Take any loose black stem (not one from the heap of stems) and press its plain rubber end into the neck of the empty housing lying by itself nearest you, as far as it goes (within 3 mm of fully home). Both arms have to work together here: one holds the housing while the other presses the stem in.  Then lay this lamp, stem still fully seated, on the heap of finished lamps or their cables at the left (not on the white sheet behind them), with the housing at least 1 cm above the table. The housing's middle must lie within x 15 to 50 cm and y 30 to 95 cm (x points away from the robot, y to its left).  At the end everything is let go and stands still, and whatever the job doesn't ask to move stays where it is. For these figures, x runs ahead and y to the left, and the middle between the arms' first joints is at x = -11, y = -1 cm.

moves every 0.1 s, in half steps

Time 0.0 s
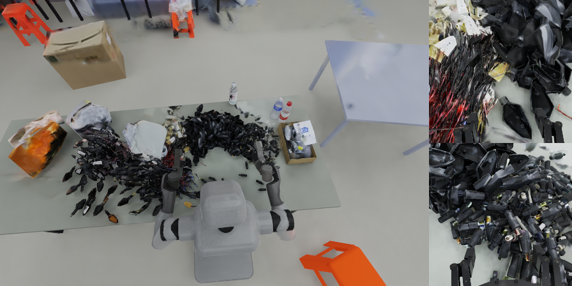C561 R560799399482558579597500523073e595790276 L448806390507560579600500492073e429793266

R495502497500498500500 L502500497499504502500
R490502493498496499500 L504500491497510505500
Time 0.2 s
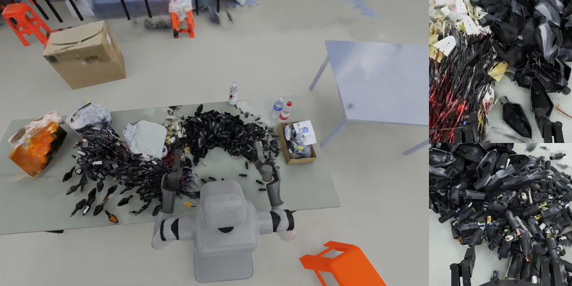C561 R559800398481559579597499523073e596790276 L449807389508561579600500490073e428792265

R481506485497490498500 L509500480495520511500
R473506479497484498500e540482499 L513498475494528515500
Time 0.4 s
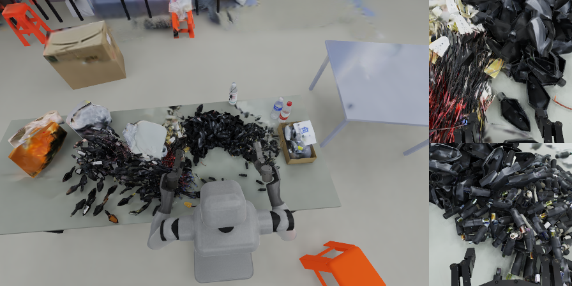C561 R557800397478560577596500528073e598789276 L450806387512563577598504482073e422789265

R471508475498482496500e548476497 L514500469493532517500e404440502
R472510473498482496500 L516502467492534519500e401428506
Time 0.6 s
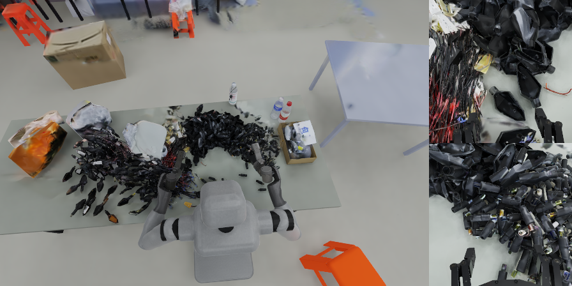C561 R554801394474560575594498534073e602787276 L452807384517566573595508470073e413783265

R466510472495482497500 L510500468492534521500
R468510473495482497500 L514498469492534519500
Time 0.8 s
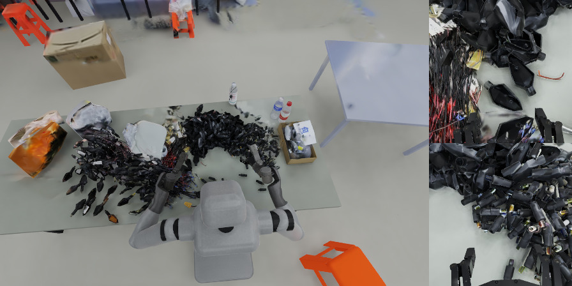C561 R551802391470562573592498539073e605785276 L453807380521570569590514458073e405776267

R467508474498482496500e542474510 L514498469492534519500
R469508474498482496500e545470512 L514498469494534520500e432412524
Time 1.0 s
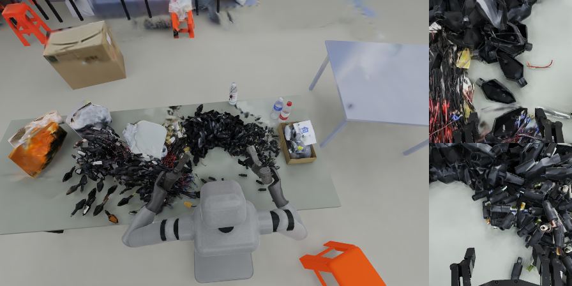C561 R548803389466563570589498545073e609783276 L455807377525573564583518447073e399769269

R469510474496482495500 L514498469494534520500e438410525
R467506474498482496500 L510500468492534519500
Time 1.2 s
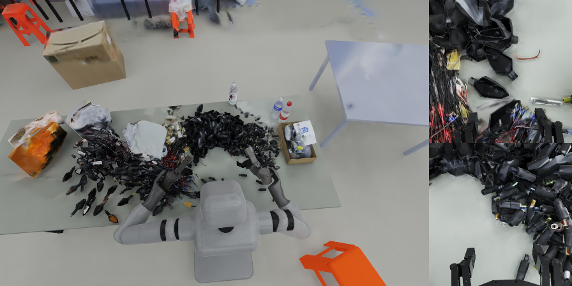C561 R545804386463564567586497551073e612781278 L456807374527577558575521437073e393760271

R467506474497482498500 L513498468492534519500
R469506474497482498500e536470522 L512498469494534520500
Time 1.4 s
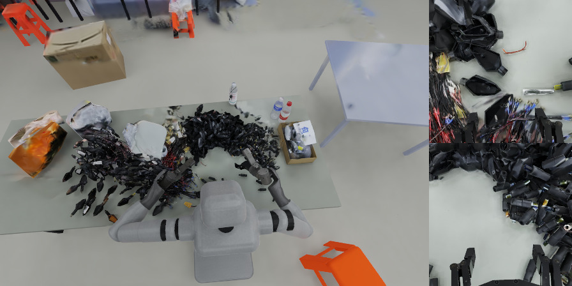C561 R541804383459565563583498556073e615779279 L458807370529580552565524428073e390755274

R468506476498482496500e538468526 L514498469493534517500
R471508475497482493500 L514498469493534517500
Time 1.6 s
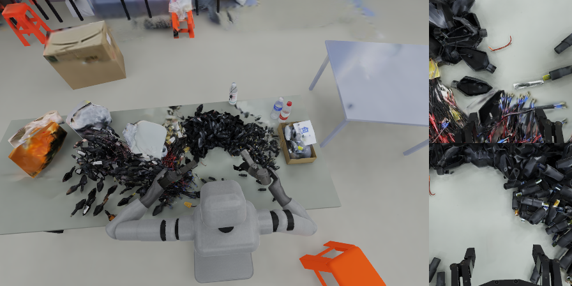C561 R539805382457566561580497560073e618776281 L459808368530583548557525421073e389751276

R467508474496482495500 L516500470492534519500
R468510476497482498500 L516500470493534517500
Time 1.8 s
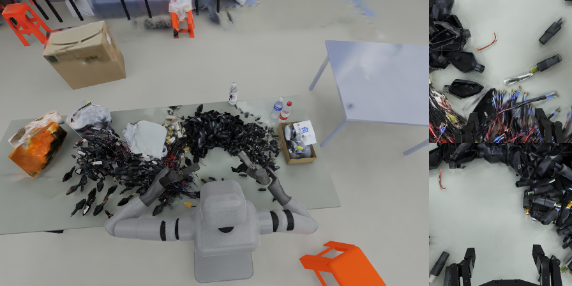C561 R535806378453568556575497566073e619775283 L461808363530587540542526413073e388748279

R468512476497482498500e523474526 L516502470493534517500e497478529
R471514475498482496500e523472530 L514504469493534517500
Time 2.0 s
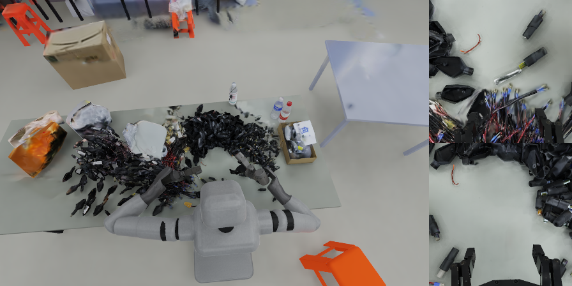C561 R531807376450569552570497571073e621772286 L462809360529590534529525408073e388746282

R471514475498482496500 L517502468493534517500
R471516475496482495500 L517502468491534516500
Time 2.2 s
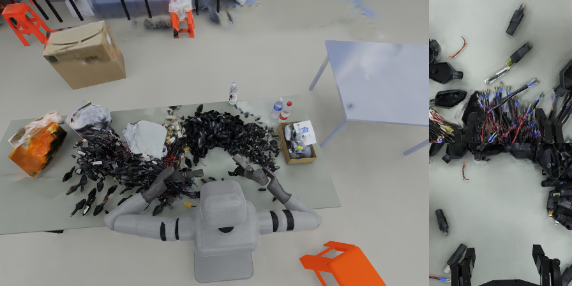C561 R528809373448570548566497575073e623771288 L463809356526592528516524404073e388745285

R470514477496482495500 L520504468491534516500
R470514477498482496500 L516506470493534517500
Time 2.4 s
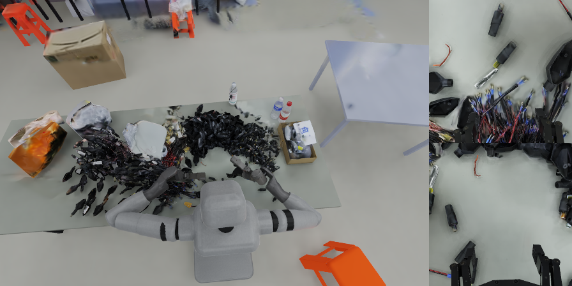C561 R525810370446572544561497580073e623770291 L464810353524595522503522402073e389745288

R470514477497482498500e508482530 L517506468493536517500
R471516475497482498500e506482533 L517504468491534516500
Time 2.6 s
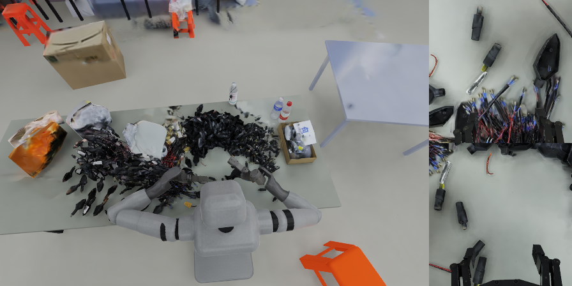C561 R522812368443573539555498583073e623769294 L466811350520597516489518402073e390745292

R473514476498482496500 L519504469491534516500
R471514475496482495500 L519504469492534519500e514476554
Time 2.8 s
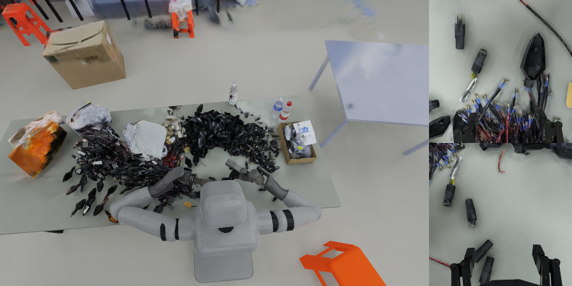C561 R519813365442574535550498587073e623768296 L468811346516598510476514404073e391745297

R472514478498484496500 L516506470493534517500e514468554
R472512481498486499500 L510504475494530515500
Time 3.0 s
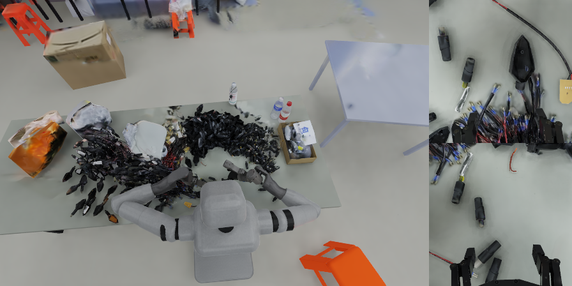C561 R516815363441575531545499589073e622768299 L469812343511599506465510407073e393742302

R479508485498490499500e497492525 L508502481495522511500
R484506489498492499500e499490526 L507502486496518509500
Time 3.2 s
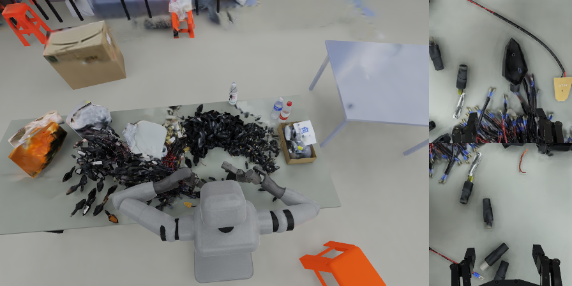C561 R514816361440575528542499591073e622768301 L470812341508600504458507410073e394740305

R487506491499492497500 L505502486497514508500
R490506490498492499500 L504502488497514508500
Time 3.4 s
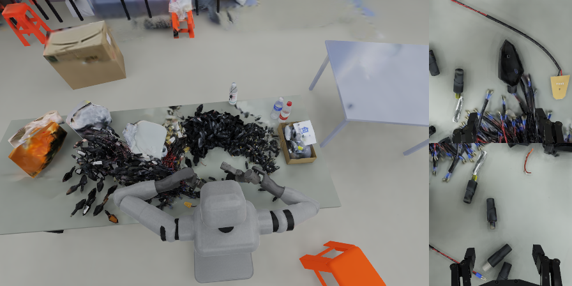C561 R513816360440576526539499592073e622767303 L471812340505600502453504412073e395737308

R488506492498492499500 L504502488497514508500
R492506494 L504500491498510506500
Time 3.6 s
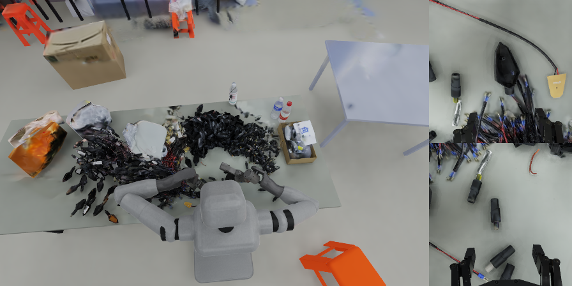C561 R512817359440576524537500593073e621767304 L471813339503600501449503414073e396735311

R490504493498496499500 L504500491497510505500
R490504490498494499500e500492517 L504502491497512505500e513470524
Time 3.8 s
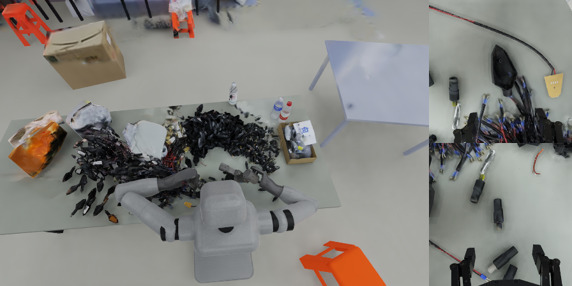C561 R511817358440576523536501593073e621767304 L472813338501600500446500416073e397734312

R493502495e501490516 L501502496499508504500e509476516
hold
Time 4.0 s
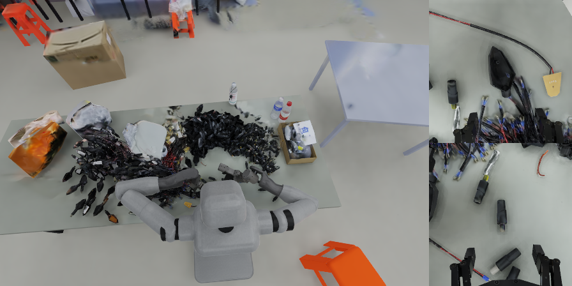C561 R510817358439577522534500594073e621766306 L472813337500600500444500417073e398732314

hold
hold
hold
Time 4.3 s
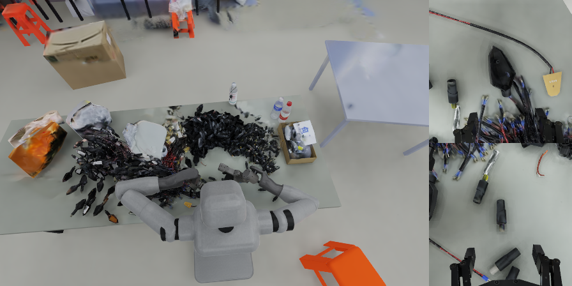C561 R510817358440577522534500594073e621766306 L471813338500600500444500417073e398731314

R495504504500500500460 L504508498500500500488
R487508505500500500460 L505518496500500500488
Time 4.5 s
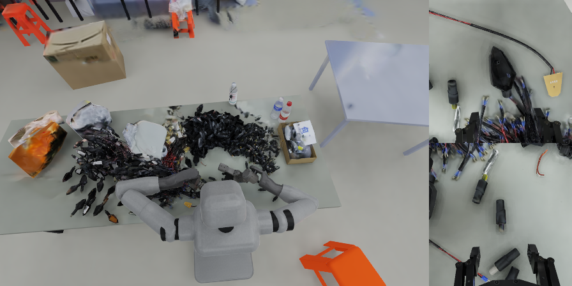C561 R510818358440577522535500594051e620766306 L472814337500600500444500417066e398732314

R474512509500500500468 L511534491498500499492
R466518510500500500487 L512548489e518496523
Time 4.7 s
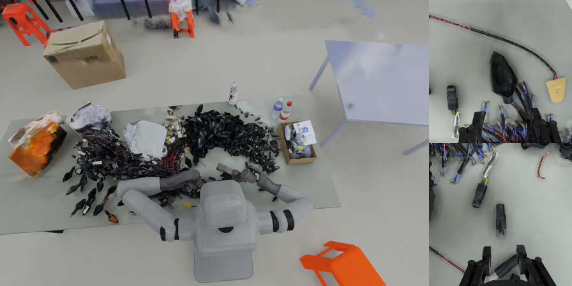C561 R507819359440577522535500594031e618768308 L474818337501600500444500417061e399733316

R462520513 L512550489e521492526
R463520511 L505546493
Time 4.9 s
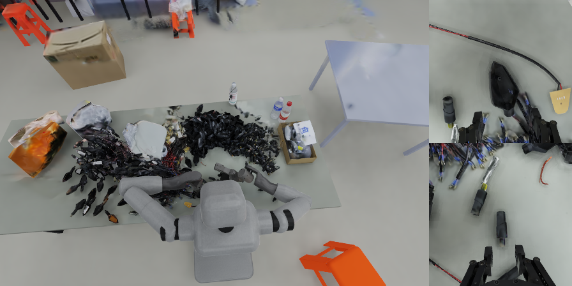C561 R504821360440577522535500594029e616770309 L474821336501600500444500417061e401732318

R466522510e474510523 L505542493
R472526509e478506521 L503538492
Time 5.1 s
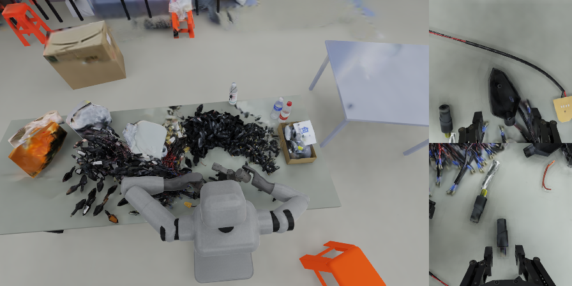C561 R500824362440577522535501594029e612772311 L475826335500600500444500417061e402734319

R484518506 L501524498e511494512
R492518502 L501518498e510490514
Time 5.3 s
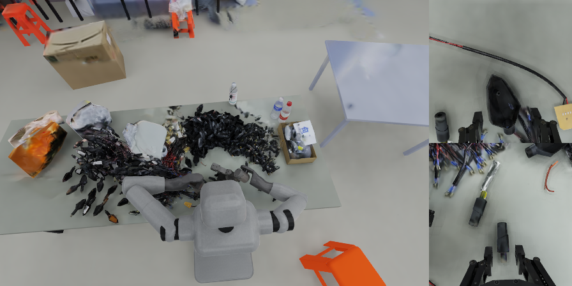C561 R499826362440577522535500594029e611772313 L476829335501600499444500417061e403734320

R494520501 L498516503
R496522499 L500516500
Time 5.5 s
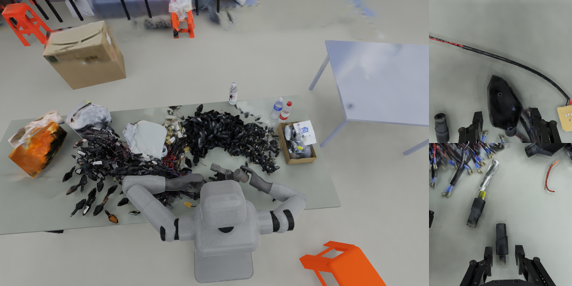C561 R499827363440576522535500594029e611772313 L475830335500600500444500417061e404733321

R496518499 L501514498
R497516498 L501512498
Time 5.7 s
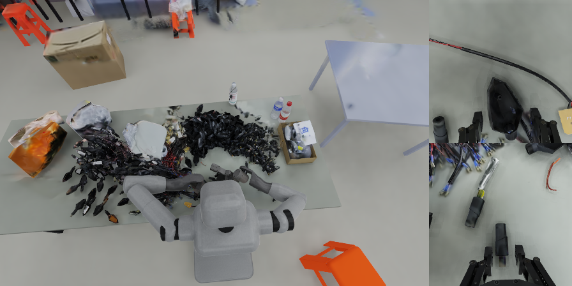C561 R498829363440577522535500594029e610773313 L476831335500600499444500417061e404734321

R497516498 L501512498
R497516498e498496506 L500514500
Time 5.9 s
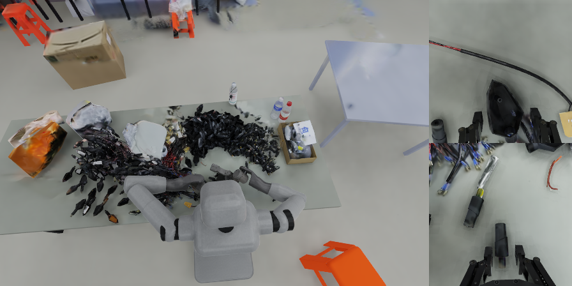C561 R498830363440577522535500594029e610773312 L476832335500600499444500417061e404735321

R497514498e500496507 L500512500
R500508500 L500508500e505494506
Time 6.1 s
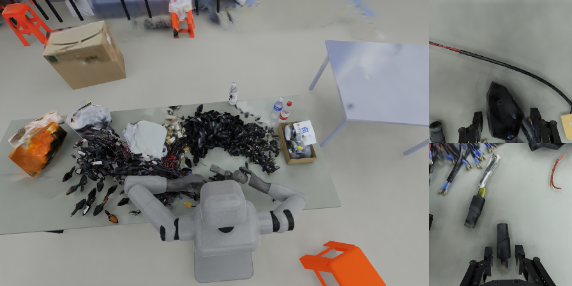C561 R498832362439577522535500594029e610773313 L476833335500600499444500417061e405735321

Le505492506
hold
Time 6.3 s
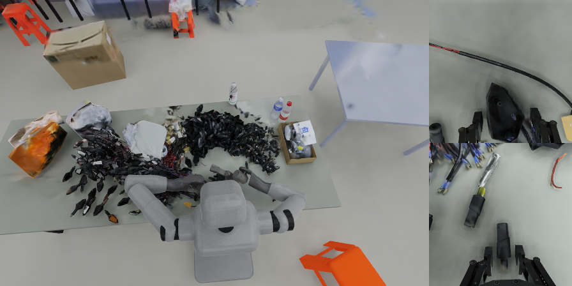C561 R498832362439577522535500594029e610773313 L476834335500600499444500417061e405734322

hold
hold
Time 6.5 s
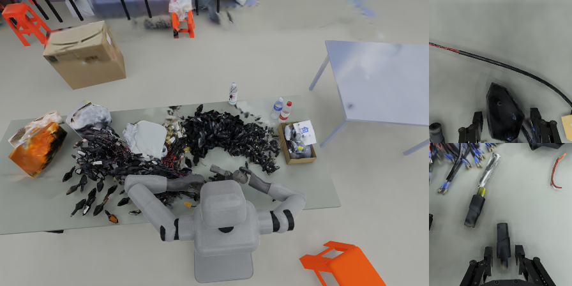C561 R498832362440577522535500594029e610773313 L476834335500600499444500417061e405734322

R500500500501500498471 L500500500500500500460
R500500500501500498471 L500500500500500500460
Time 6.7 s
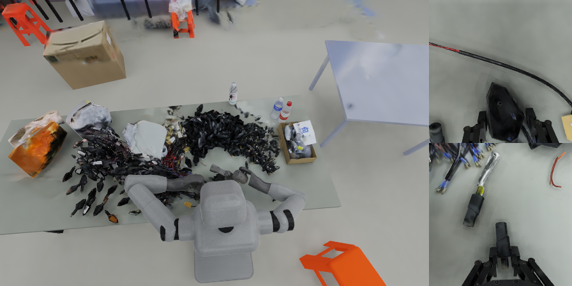C561 R498832363440577522535500594017e610773313 L476834335500600499444500417048e405734322

R498500499500500500483 L500500500500500500460
R497498501500500500484 L500500500500500500460
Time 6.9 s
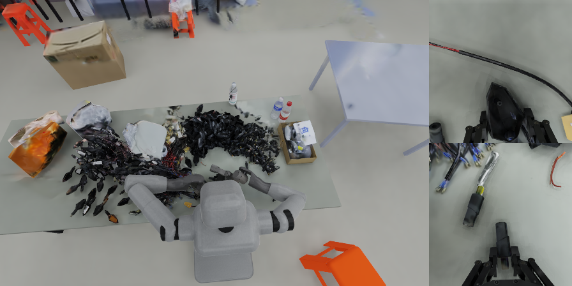C561 R498832363440577522535500594017e610773313 L476834335500600499444500417045e405734322

R497498501500500500484 L500500500500500500460
L500500500500500500460
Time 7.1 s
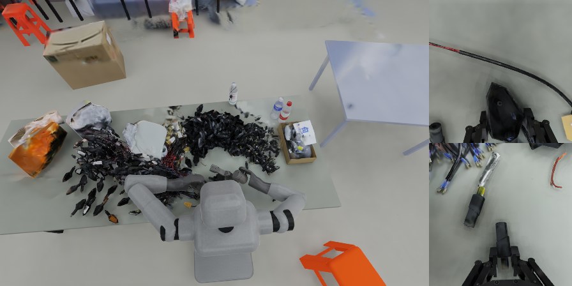C561 R498832362440577522535500594017e610773313 L476834335500600499444500417045e405734322

R500490500 L500490500
R500480500 L500482500
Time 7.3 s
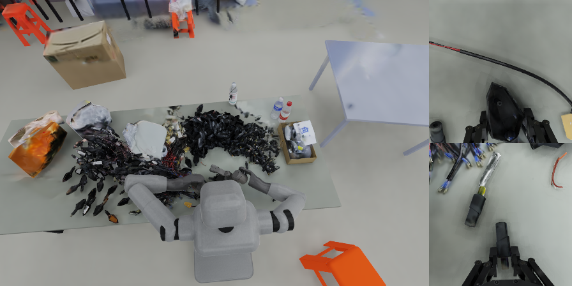C561 R498832362440577522535500594017e610773313 L476833335500600499444500417045e405734322

R501458503 L503464499501502498490
R501444506 L503450502
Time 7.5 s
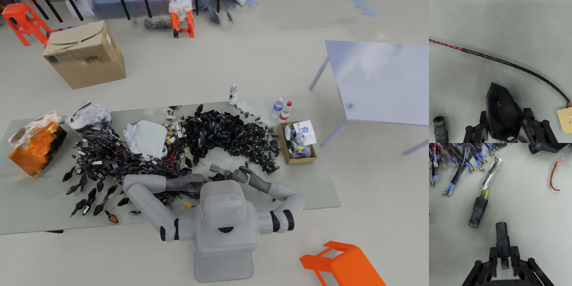C561 R498827362440577522535501594017e610772314 L476829335500600499444500417045e404732322

R505444511508492503490 L509454508505512496490
R511452512512486504490 L515464513507520493490
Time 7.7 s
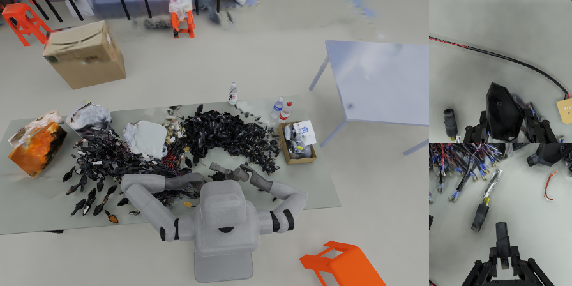C561 R498822363438576522531498595017e612769315 L477825336502600501439502420045e403729321

R522470518518478503490 L520478514508528488490
R522482518522472503490 L523488516509532487490e491478492
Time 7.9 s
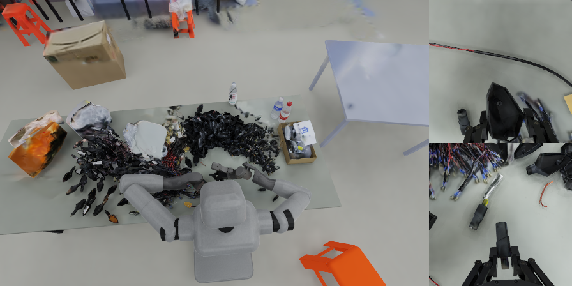C561 R500818364435573521522492597017e615765316 L480823337507600504431508428045e402728320

R530492521523472502490 L523492516509532487490e493480493
R530492521523472502490 L522492518511532488490
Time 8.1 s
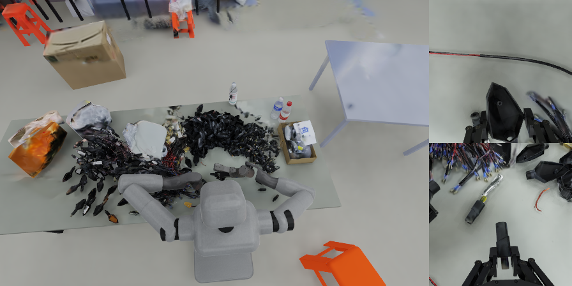C561 R502817366432570520512483598017e619761317 L482822339513599506423514437045e402726319

R531492522523472502490 L523494516511532488490
R530492521522472503490 L524494514509532487490
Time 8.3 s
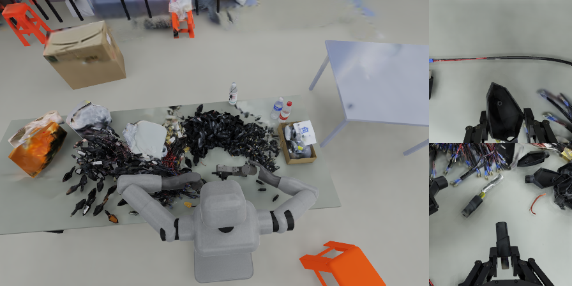C561 R504816368428567518501475597017e621757317 L485822340519598508417520448045e401725318

R530494521522472503490 L523494516509532487490
R530494521523472502490 L520494521509532487490
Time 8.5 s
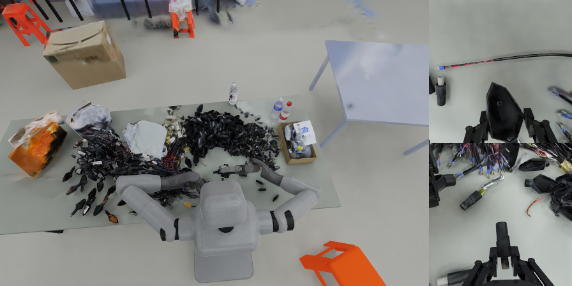C561 R506815369426565516494469595017e622755317 L488821342523597508413525456045e400725318

R528494522523472502490 L521494519509532487490
R528492522522472503490 L521494519511530488490
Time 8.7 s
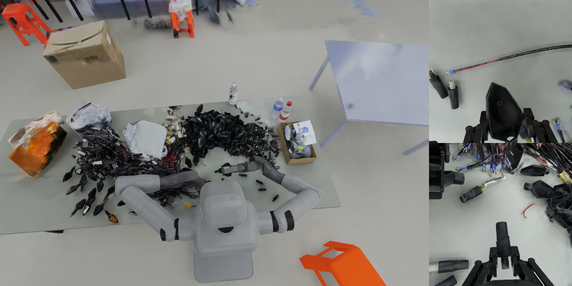C561 R509814371423562513482459589017e623753317 L491820344531595508410532471045e400724317

R530492523522472503490 L522494518511530488490
R530492523523472502490 L522494518509532487490
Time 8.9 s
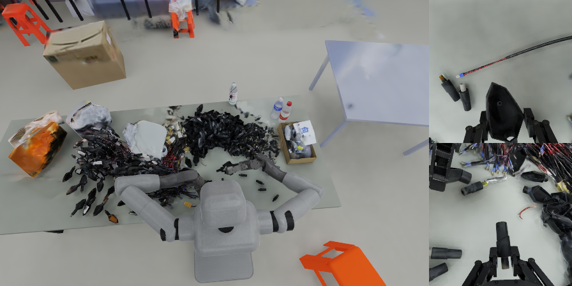C561 R511813372421561510475453585017e624752317 L493820345535593508409536480045e400724317

R528492522523472502490 L521494519509532487490
R528492522522472503490 L520494521511530488490
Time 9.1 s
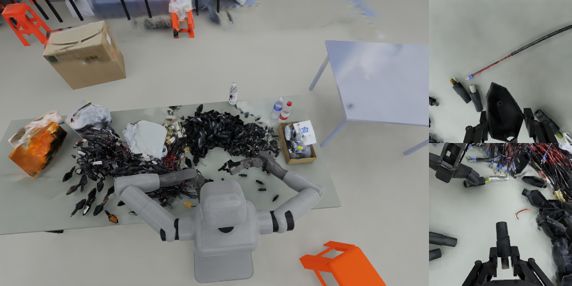C561 R514812375419559506465444575017e624751318 L496819347542591506409542496045e400724317

R528492522522472503490 L521494519511532488490
R526492523522472503490 L524494519509532487490
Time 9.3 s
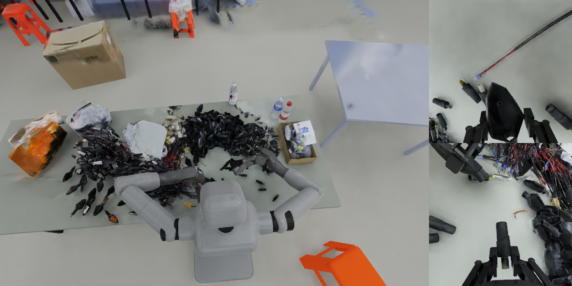C561 R517811376418557501458438566017e623751319 L499818349547588504412546509045e400724317

R526490523522472503490 L522494520509532487490e505516506
R526488525524472504490 L522494520509532487490e507518507
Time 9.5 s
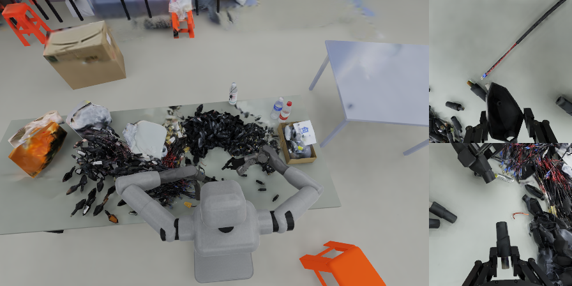C561 R519810377417556498453433558017e622751320 L500818350550587502415549518045e400725318

R526488525524472504490 L525494520509530487490
R523488526524472504490 L526494518509532487490
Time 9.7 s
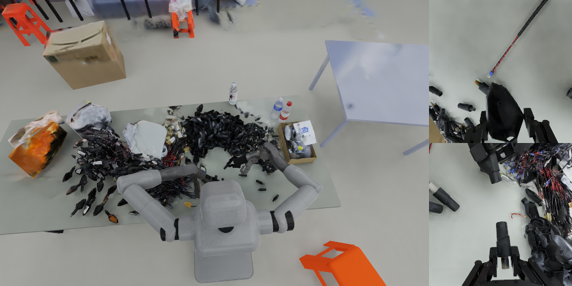C561 R522809379417555492447427543017e620751323 L504817352556583497422553533045e402727320

R516488519521474505490 L526494518509532487490
R512490511519478504490 L525494520511532488490
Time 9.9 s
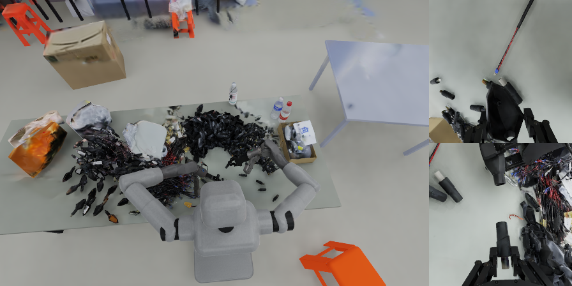C561 R524809381417555489445424535017e619751324 L506816353558581494427555541045e403727321

R501498498512486501490 L520496516510524490490
R491500489504494501490 L514496512506516492490
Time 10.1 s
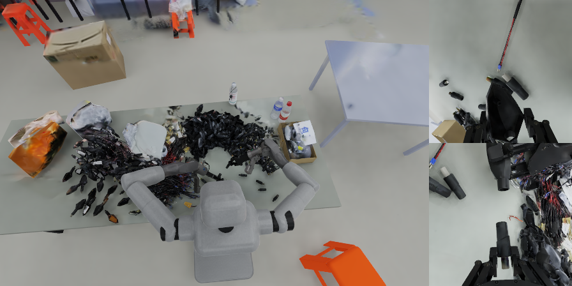C561 R524808380418555487443422528017e618751325 L508816355561579491435556551045e405728323

R487502484 L509498508503514495490
R490504486502498501490 L509498508503512495490
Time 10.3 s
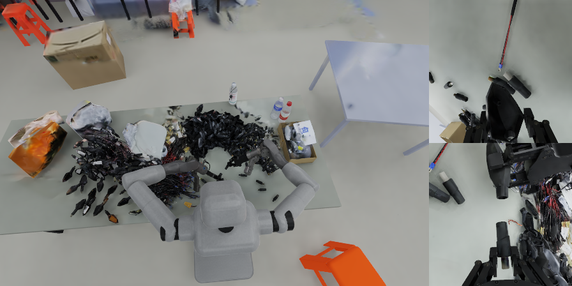C561 R523809379418555486443422527017e618752324 L509815356562578489438557554045e406728324

R496504492 L507498507502508497490
R494502491 L505498506502506497490
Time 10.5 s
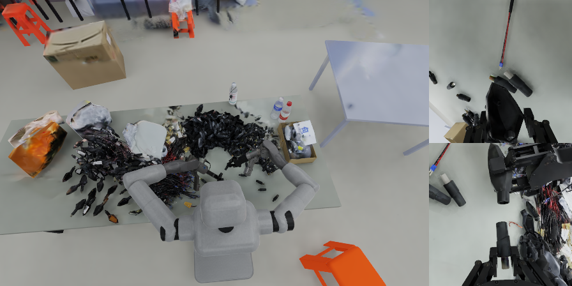C561 R522809378418555486443422526017e619752324 L510815356563577487441557557045e407729325

R492502490 L507498505502506497490
R494504488 L507498505502506497490
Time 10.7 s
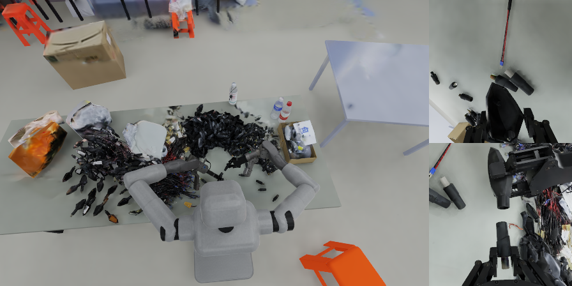C561 R521809377418555486443422526017e619752324 L510815357563576486443558559045e408729325

R496502492 L505498503
hold
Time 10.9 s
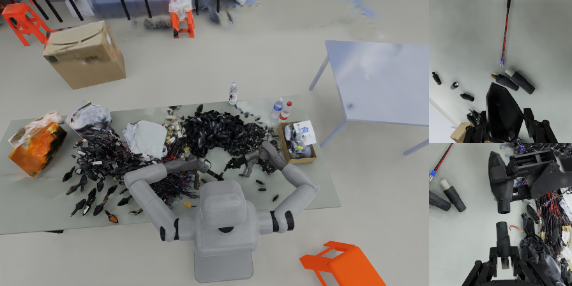C561 R521810376418555486443422526017e619752323 L511815357564576486444558560045e408729326

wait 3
R498500499499500502490
R497500498498502503490
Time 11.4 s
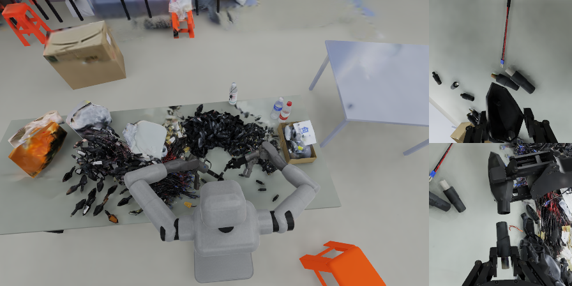C561 R521810376417554486444421526017e619753323 L511815357564576486444558560045e408729326

R493502495495502504490
R490502493494502505490
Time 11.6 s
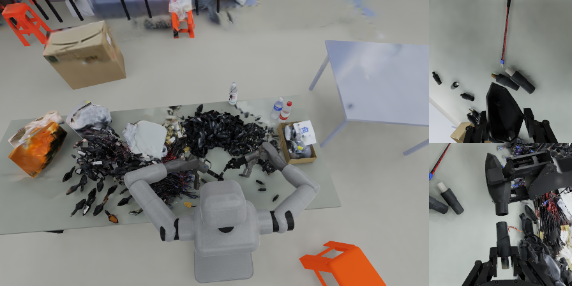C561 R520809376417553486445421528017e619753323 L511815357564576486444558560045e408729326

R487504486
R486504481
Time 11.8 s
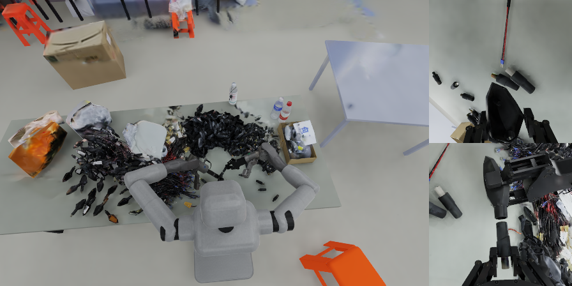C561 R519810374416552486446421529017e619753323 L511815357564576486444558560045e408729326

R486504478
R488504479
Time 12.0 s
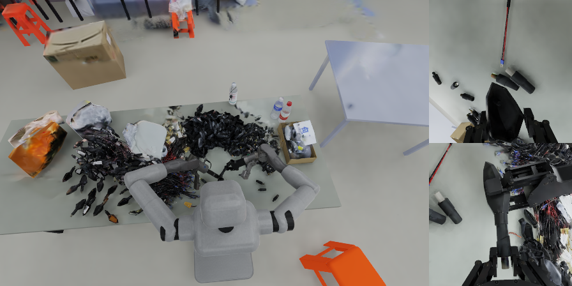C561 R517810372416552486446421529017e619754322 L511815357564576486444558560045e408729326

R491504484
R492502487
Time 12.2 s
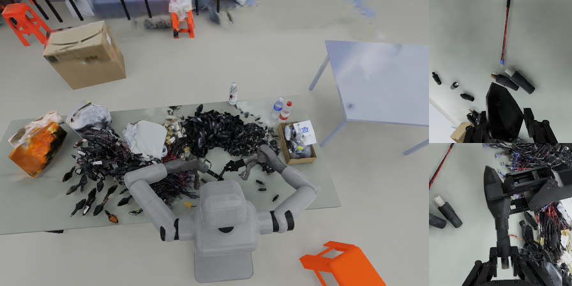C561 R517810371416552486446421529017e620754321 L511815357563576486444558560045e408729326

R490502486
R490502483
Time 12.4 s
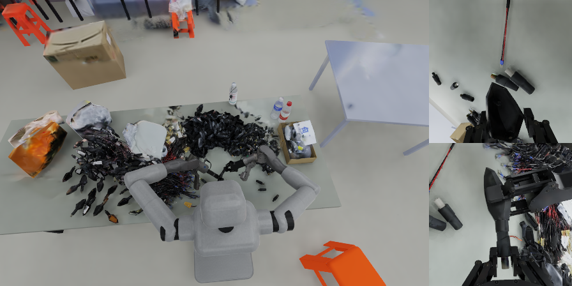C561 R516810371416552487446421529017e620754321 L511815357563576486444558560045e408729326

R491502484
R491502484
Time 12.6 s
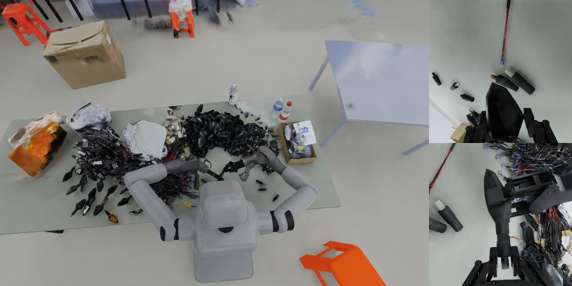C561 R516811370416552487446421529017e620754321 L511815357563576486444558560045e408729326

R490502483
R490500486
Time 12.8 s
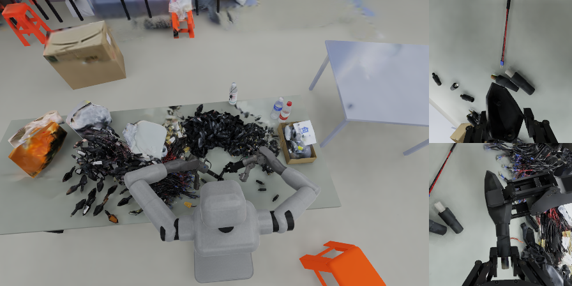C561 R515811369416552487446421529017e620754321 L511815357563576486444558560045e408729326

R494500488
R496500492
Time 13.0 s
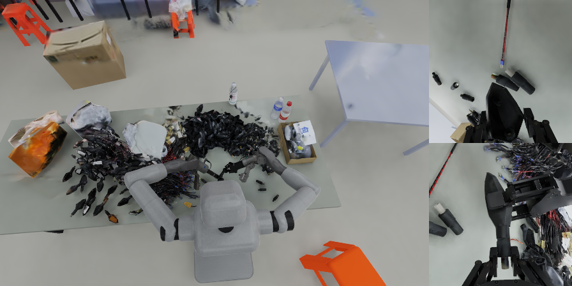C561 R515811369416552487446421529017e620754320 L511815357563576486444558560045e408729326

R496500492
R496500492
R496500492
R495500494
R495500494
R495500494
R496500495
R496500495
R496500495
R496498495
R496498495
R496500495
R496500495
R496498495
R496498495499498502520
R496500495499498502520
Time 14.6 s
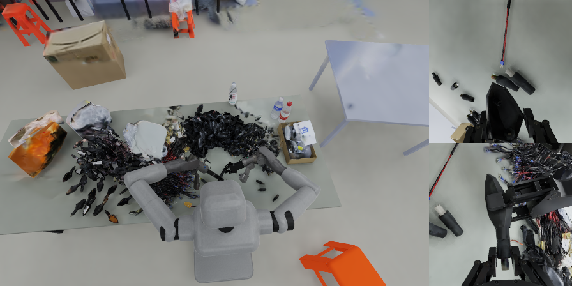C561 R514811368416551485447421529025e620754321 L511815357564576486444558560045e408729326

R498500496499500502517
R504502508 L498504496
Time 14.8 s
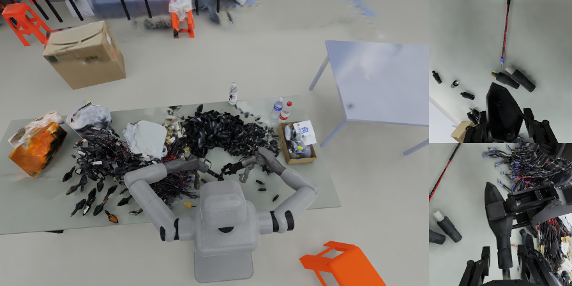C561 R514811367415551485447420529035e620755321 L511815357564576487444558560045e408729326

R504502508 L498504496
R504500505 L497504498
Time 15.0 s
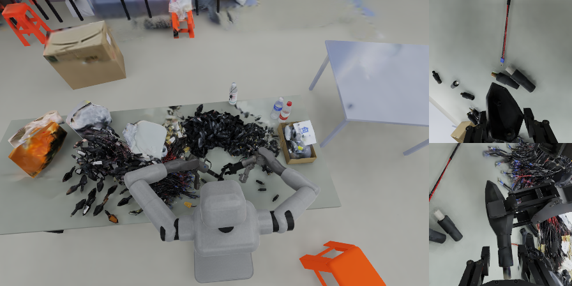C561 R514811367415551485447421530036e620754320 L511815357564576487444558560045e408729326

R504500505 L497504498
R508494506 L494500491
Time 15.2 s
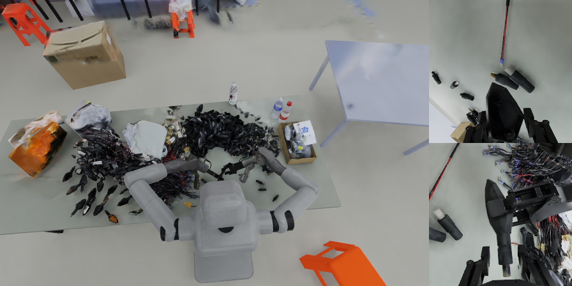C561 R514811368415551485447421530036e620754320 L511815357564576486444558560045e408729325

R515490506 L490496483
R528476512 L473488476502500501490
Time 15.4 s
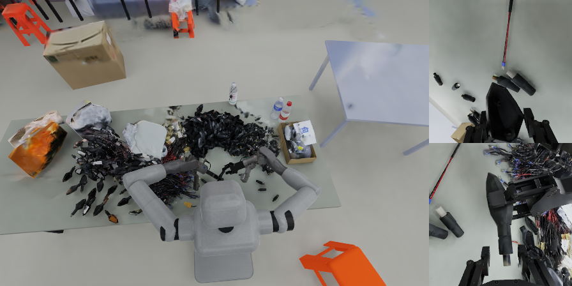C561 R516810368415551485447421530036e621753320 L509814355564576486444558560045e406729324

R540466516 L458484473502498504490
R542464520 L441480483505496506490
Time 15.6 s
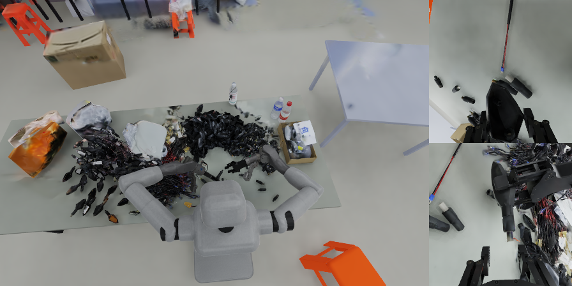C561 R520806369415551485447421530036e623751319 L504813353562577488443556560045e402727320

R542466520 L433476495507494507490
R533472516 L442478503507494507490
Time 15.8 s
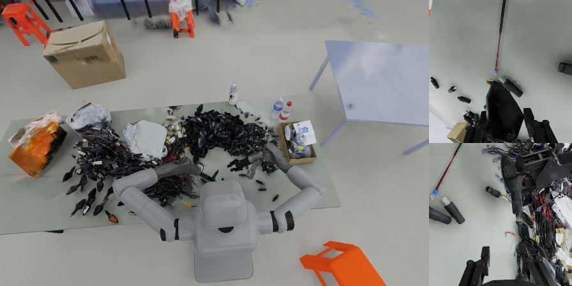C561 R524803371415551485447421530036e624749319 L497811353560579491440553560045e398725315

R530476513 L443478504507496507490
R526478511 L437478507508496510490
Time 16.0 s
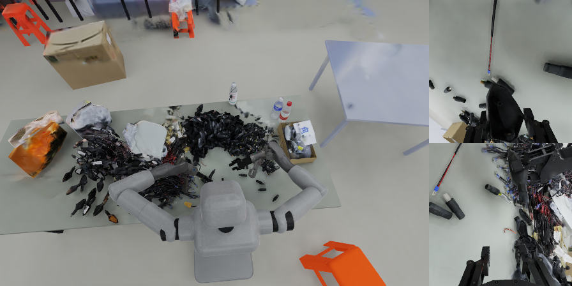C561 R527801372415551485447421530036e625747318 L491809353558581493437550560045e395723310

R528478512 L432476511508492510490
R520484509 L433474512509492508490
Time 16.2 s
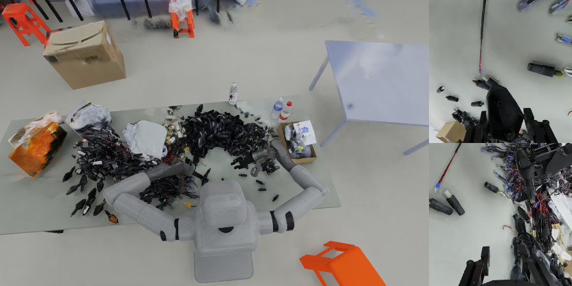C561 R530799373415551486447421530036e626746318 L484806354555583497434546560045e392722305

R513490506 L432476511510494510490
R509492504 L434476510509494508490
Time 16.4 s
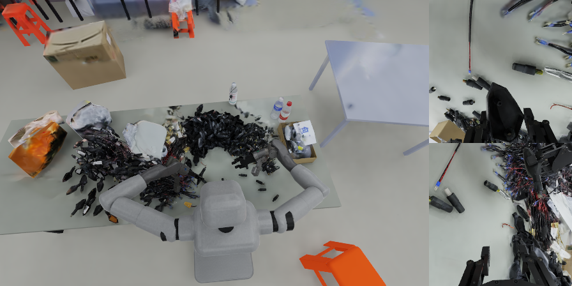C561 R531798373415551486447420529036e626745318 L477804355552585501431541560045e390721300

R506496502 L434476510508494510490
L432478511508492510490
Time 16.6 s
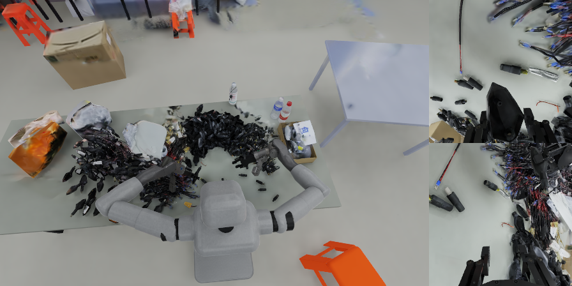C561 R531797374415551486447420529036e626745318 L472803356549587503429538559045e388721296

L434478510509492508490
L433484509509494508490
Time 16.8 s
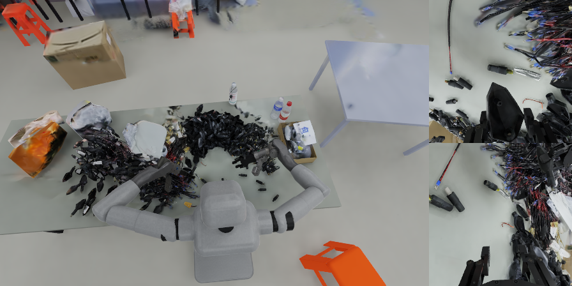C561 R531797374415551486447421529036e626745318 L463801357545589508425532558045e386721290

L432488511509494508490
L432490511509492508490
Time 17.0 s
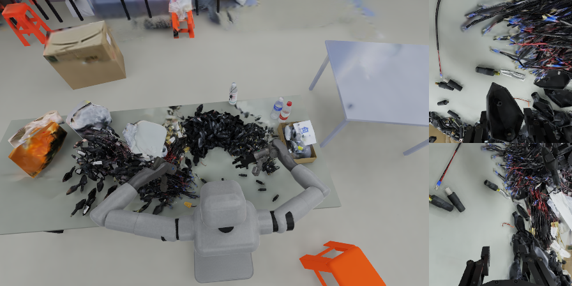C561 R531798374415551486447421530036e626745318 L456800358542590512423528558045e385722285

L432494511509492508490
L430496510510492510490
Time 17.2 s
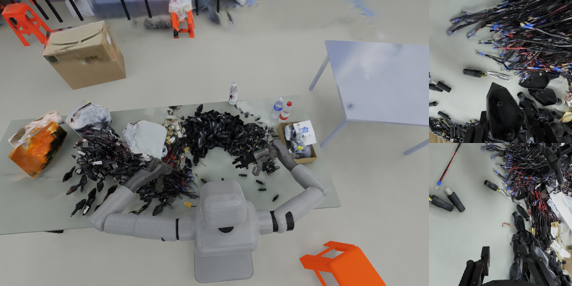C561 R531798374415551486447421530036e626745318 L448799359538591516421523556045e385723280

L430498510508492510490
L430498510508494510490
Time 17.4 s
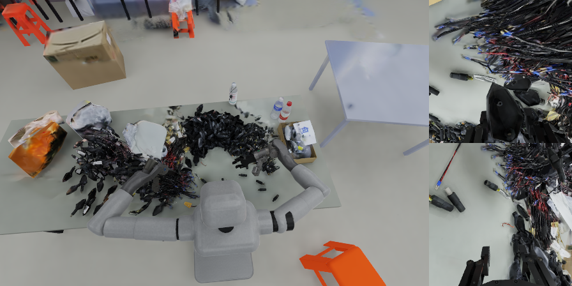C561 R531798374415551486447421530036e626745318 L441799360534592519419518555045e384724277

L428498513509494508490
L430500510509492508490
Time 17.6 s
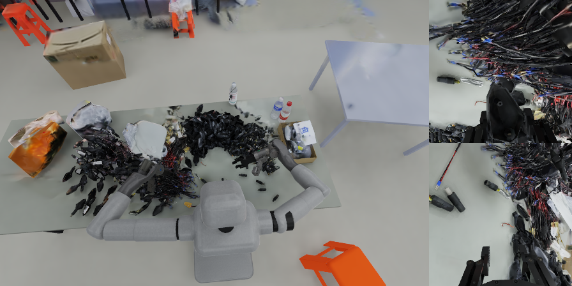C561 R531798374415551486447421530036e626745318 L434799362530593523417514554045e384725273

L434504510509492508490
L443506509507492507490
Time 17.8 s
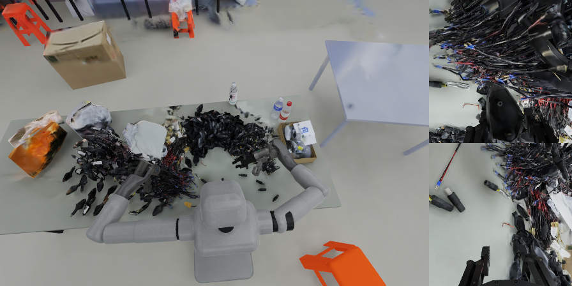C561 R531798374415551486447421530036e626745318 L427800363526593526415509552045e384726270

L451506507505494506490
L468504504
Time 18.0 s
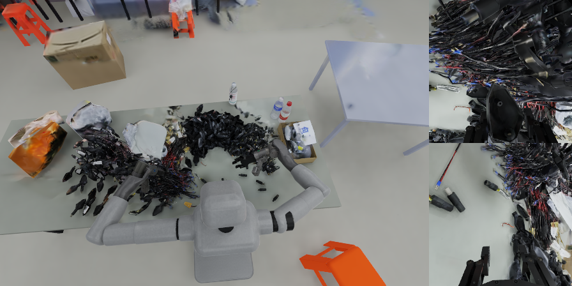C561 R531798374415551486447421530036e626745318 L423800363524593528414507551045e384726269

L481512504502498501490
L486520503
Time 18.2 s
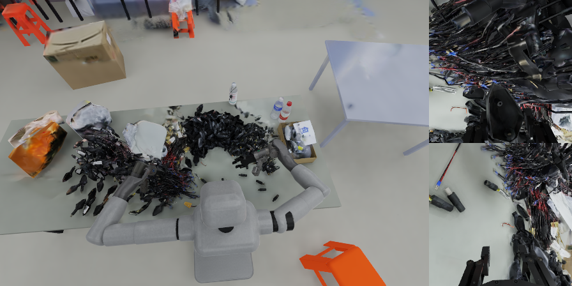C561 R531798374415551486447421530036e626745318 L421802364524593529414506551045e384726268

L487522501501498503490
L488516499
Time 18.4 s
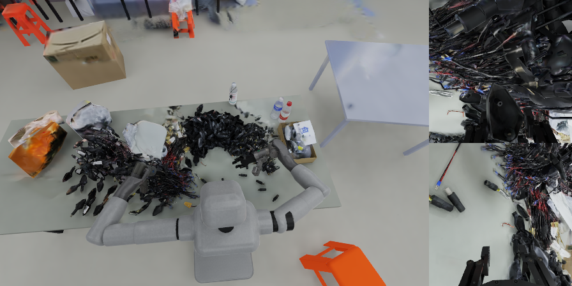C561 R531798374415551486447421530036e626745318 L420804364523593529414505550045e384726268

L493514500
L496514499
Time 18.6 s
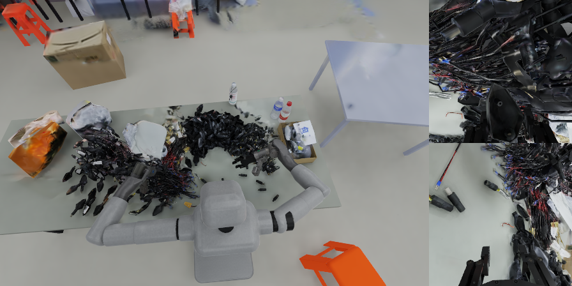C561 R531798374415551486447421530036e626745318 L419805364523593529414505550045e384726268

L498516499
L497516501
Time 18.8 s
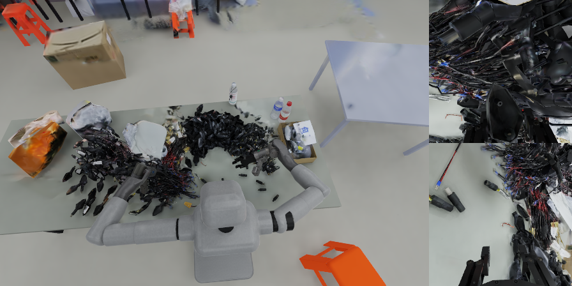C561 R531798374415551486447421530036e626745318 L419806364523593529414505550045e384726269

L500510500
hold
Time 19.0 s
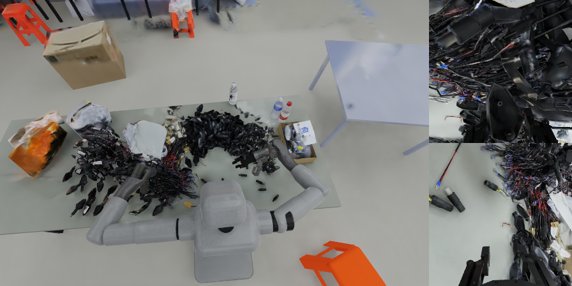C561 R531798374415551486447421530036e626745318 L419807364522593529414505550045e384726269

hold
hold
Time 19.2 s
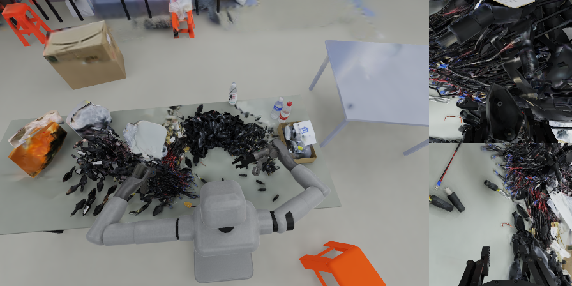C561 R531798374415551486447421530036e626745318 L419807364522593529414505550045e384726269

L500500500502500501515
L500500500502500501515
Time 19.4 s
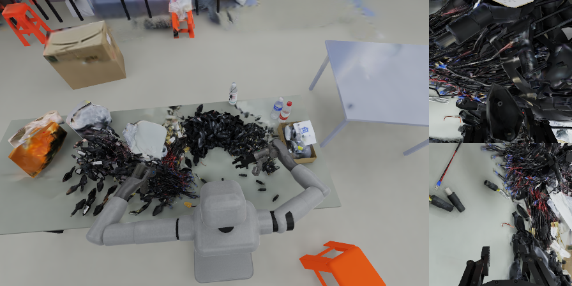C561 R531798374415551486447421530036e626745318 L419807364522593530414505550045e384726269

L501500498500500500513
hold
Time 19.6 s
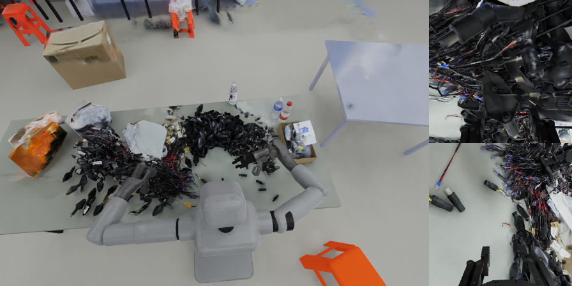C561 R531798374415551486447421530036e626745318 L420807364523593530414505550057e384726269

hold
hold
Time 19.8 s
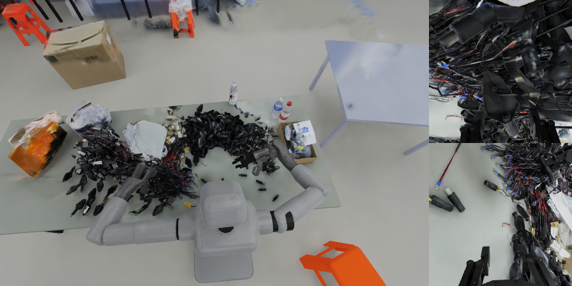C561 R531797374415551486447421530036e626745318 L420807364523593530414505550057e384726269

hold
L497486501
L497472501
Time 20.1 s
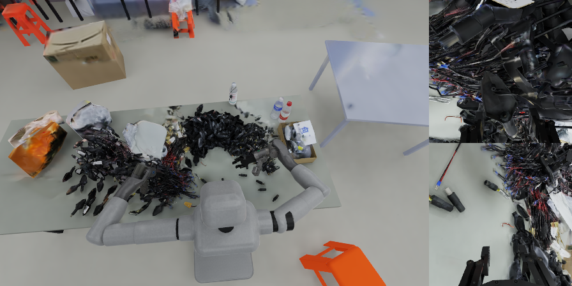C561 R531797374415551486447421530036e626745318 L419807363522593529413505550057e384726269

L501446503
L508426503
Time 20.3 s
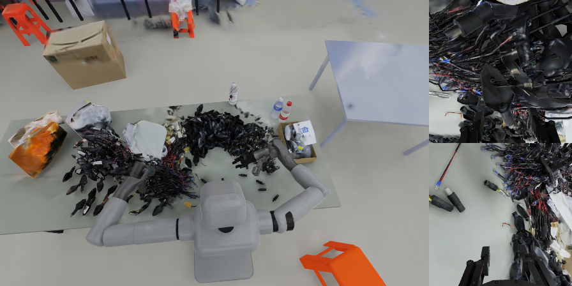C561 R531797374415551486447421530036e626745318 L418803363521593529413505549058e384727268

L507422505
L507430505
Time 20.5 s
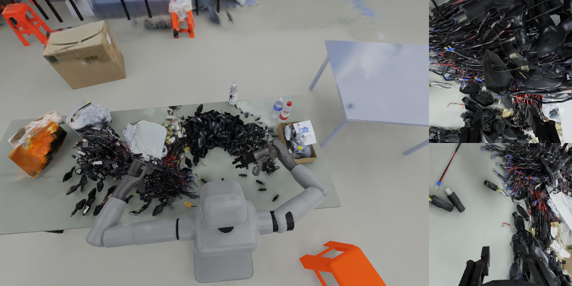C561 R531797374415551486447421530036e626745318 L418793363521593529413504549058e384727267

L508458503
L508484503
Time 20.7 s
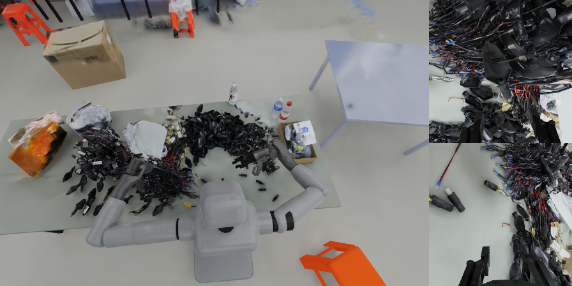C561 R531797374415551486447421530036e626745318 L418790364521593530413504549058e384727267

L506496499
L506498499
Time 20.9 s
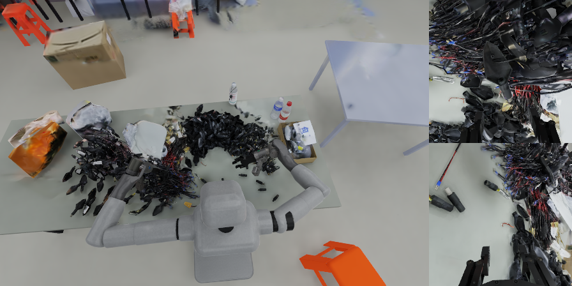C561 R531797374415551486447421530036e626745318 L418790364521593530413504550058e384727267

L506498499
L506498499
L506498499
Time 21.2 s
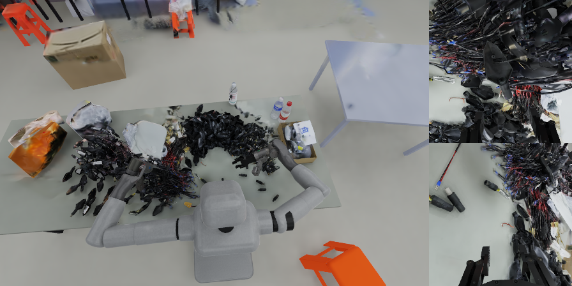C561 R531797374415551486447421530036e626745318 L419790364522593530413504550058e384727267

L504498501
hold
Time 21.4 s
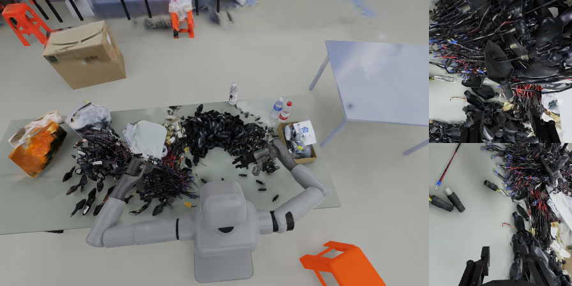C561 R531797374415551486447421530036e626745318 L419790364522593530413505550058e384727267

hold
hold
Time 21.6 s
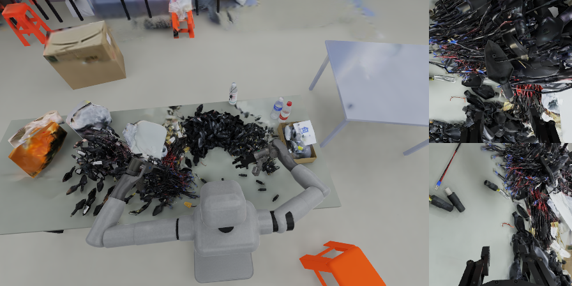C561 R531797374415551486447421530036e626745318 L419790364522593530413505550058e384727267

hold
hold
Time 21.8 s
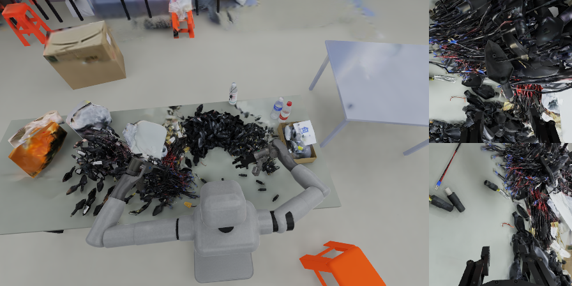C561 R531797374415551486447421530036e626745318 L419790364522593530413505550058e384727267

hold
hold
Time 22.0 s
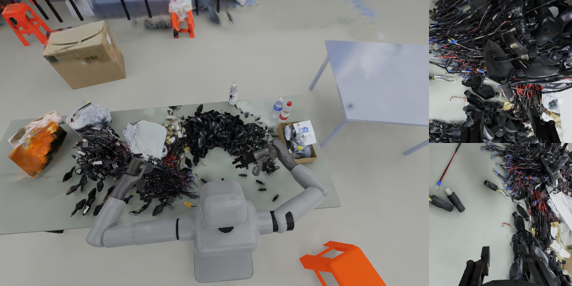C561 R531797374415551486447421530036e626745318 L419790364522593530413505550058e384727267

hold
hold
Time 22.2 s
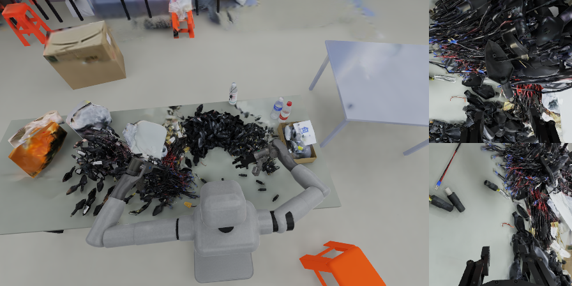C561 R531797374415551486447421530036e626745318 L419790364522593530414505550058e384727267

hold
hold
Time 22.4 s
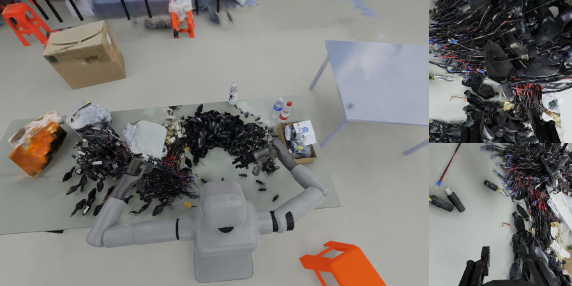C561 R531797374415551486447421530036e626745318 L419790364522593530414505550058e384727267

done
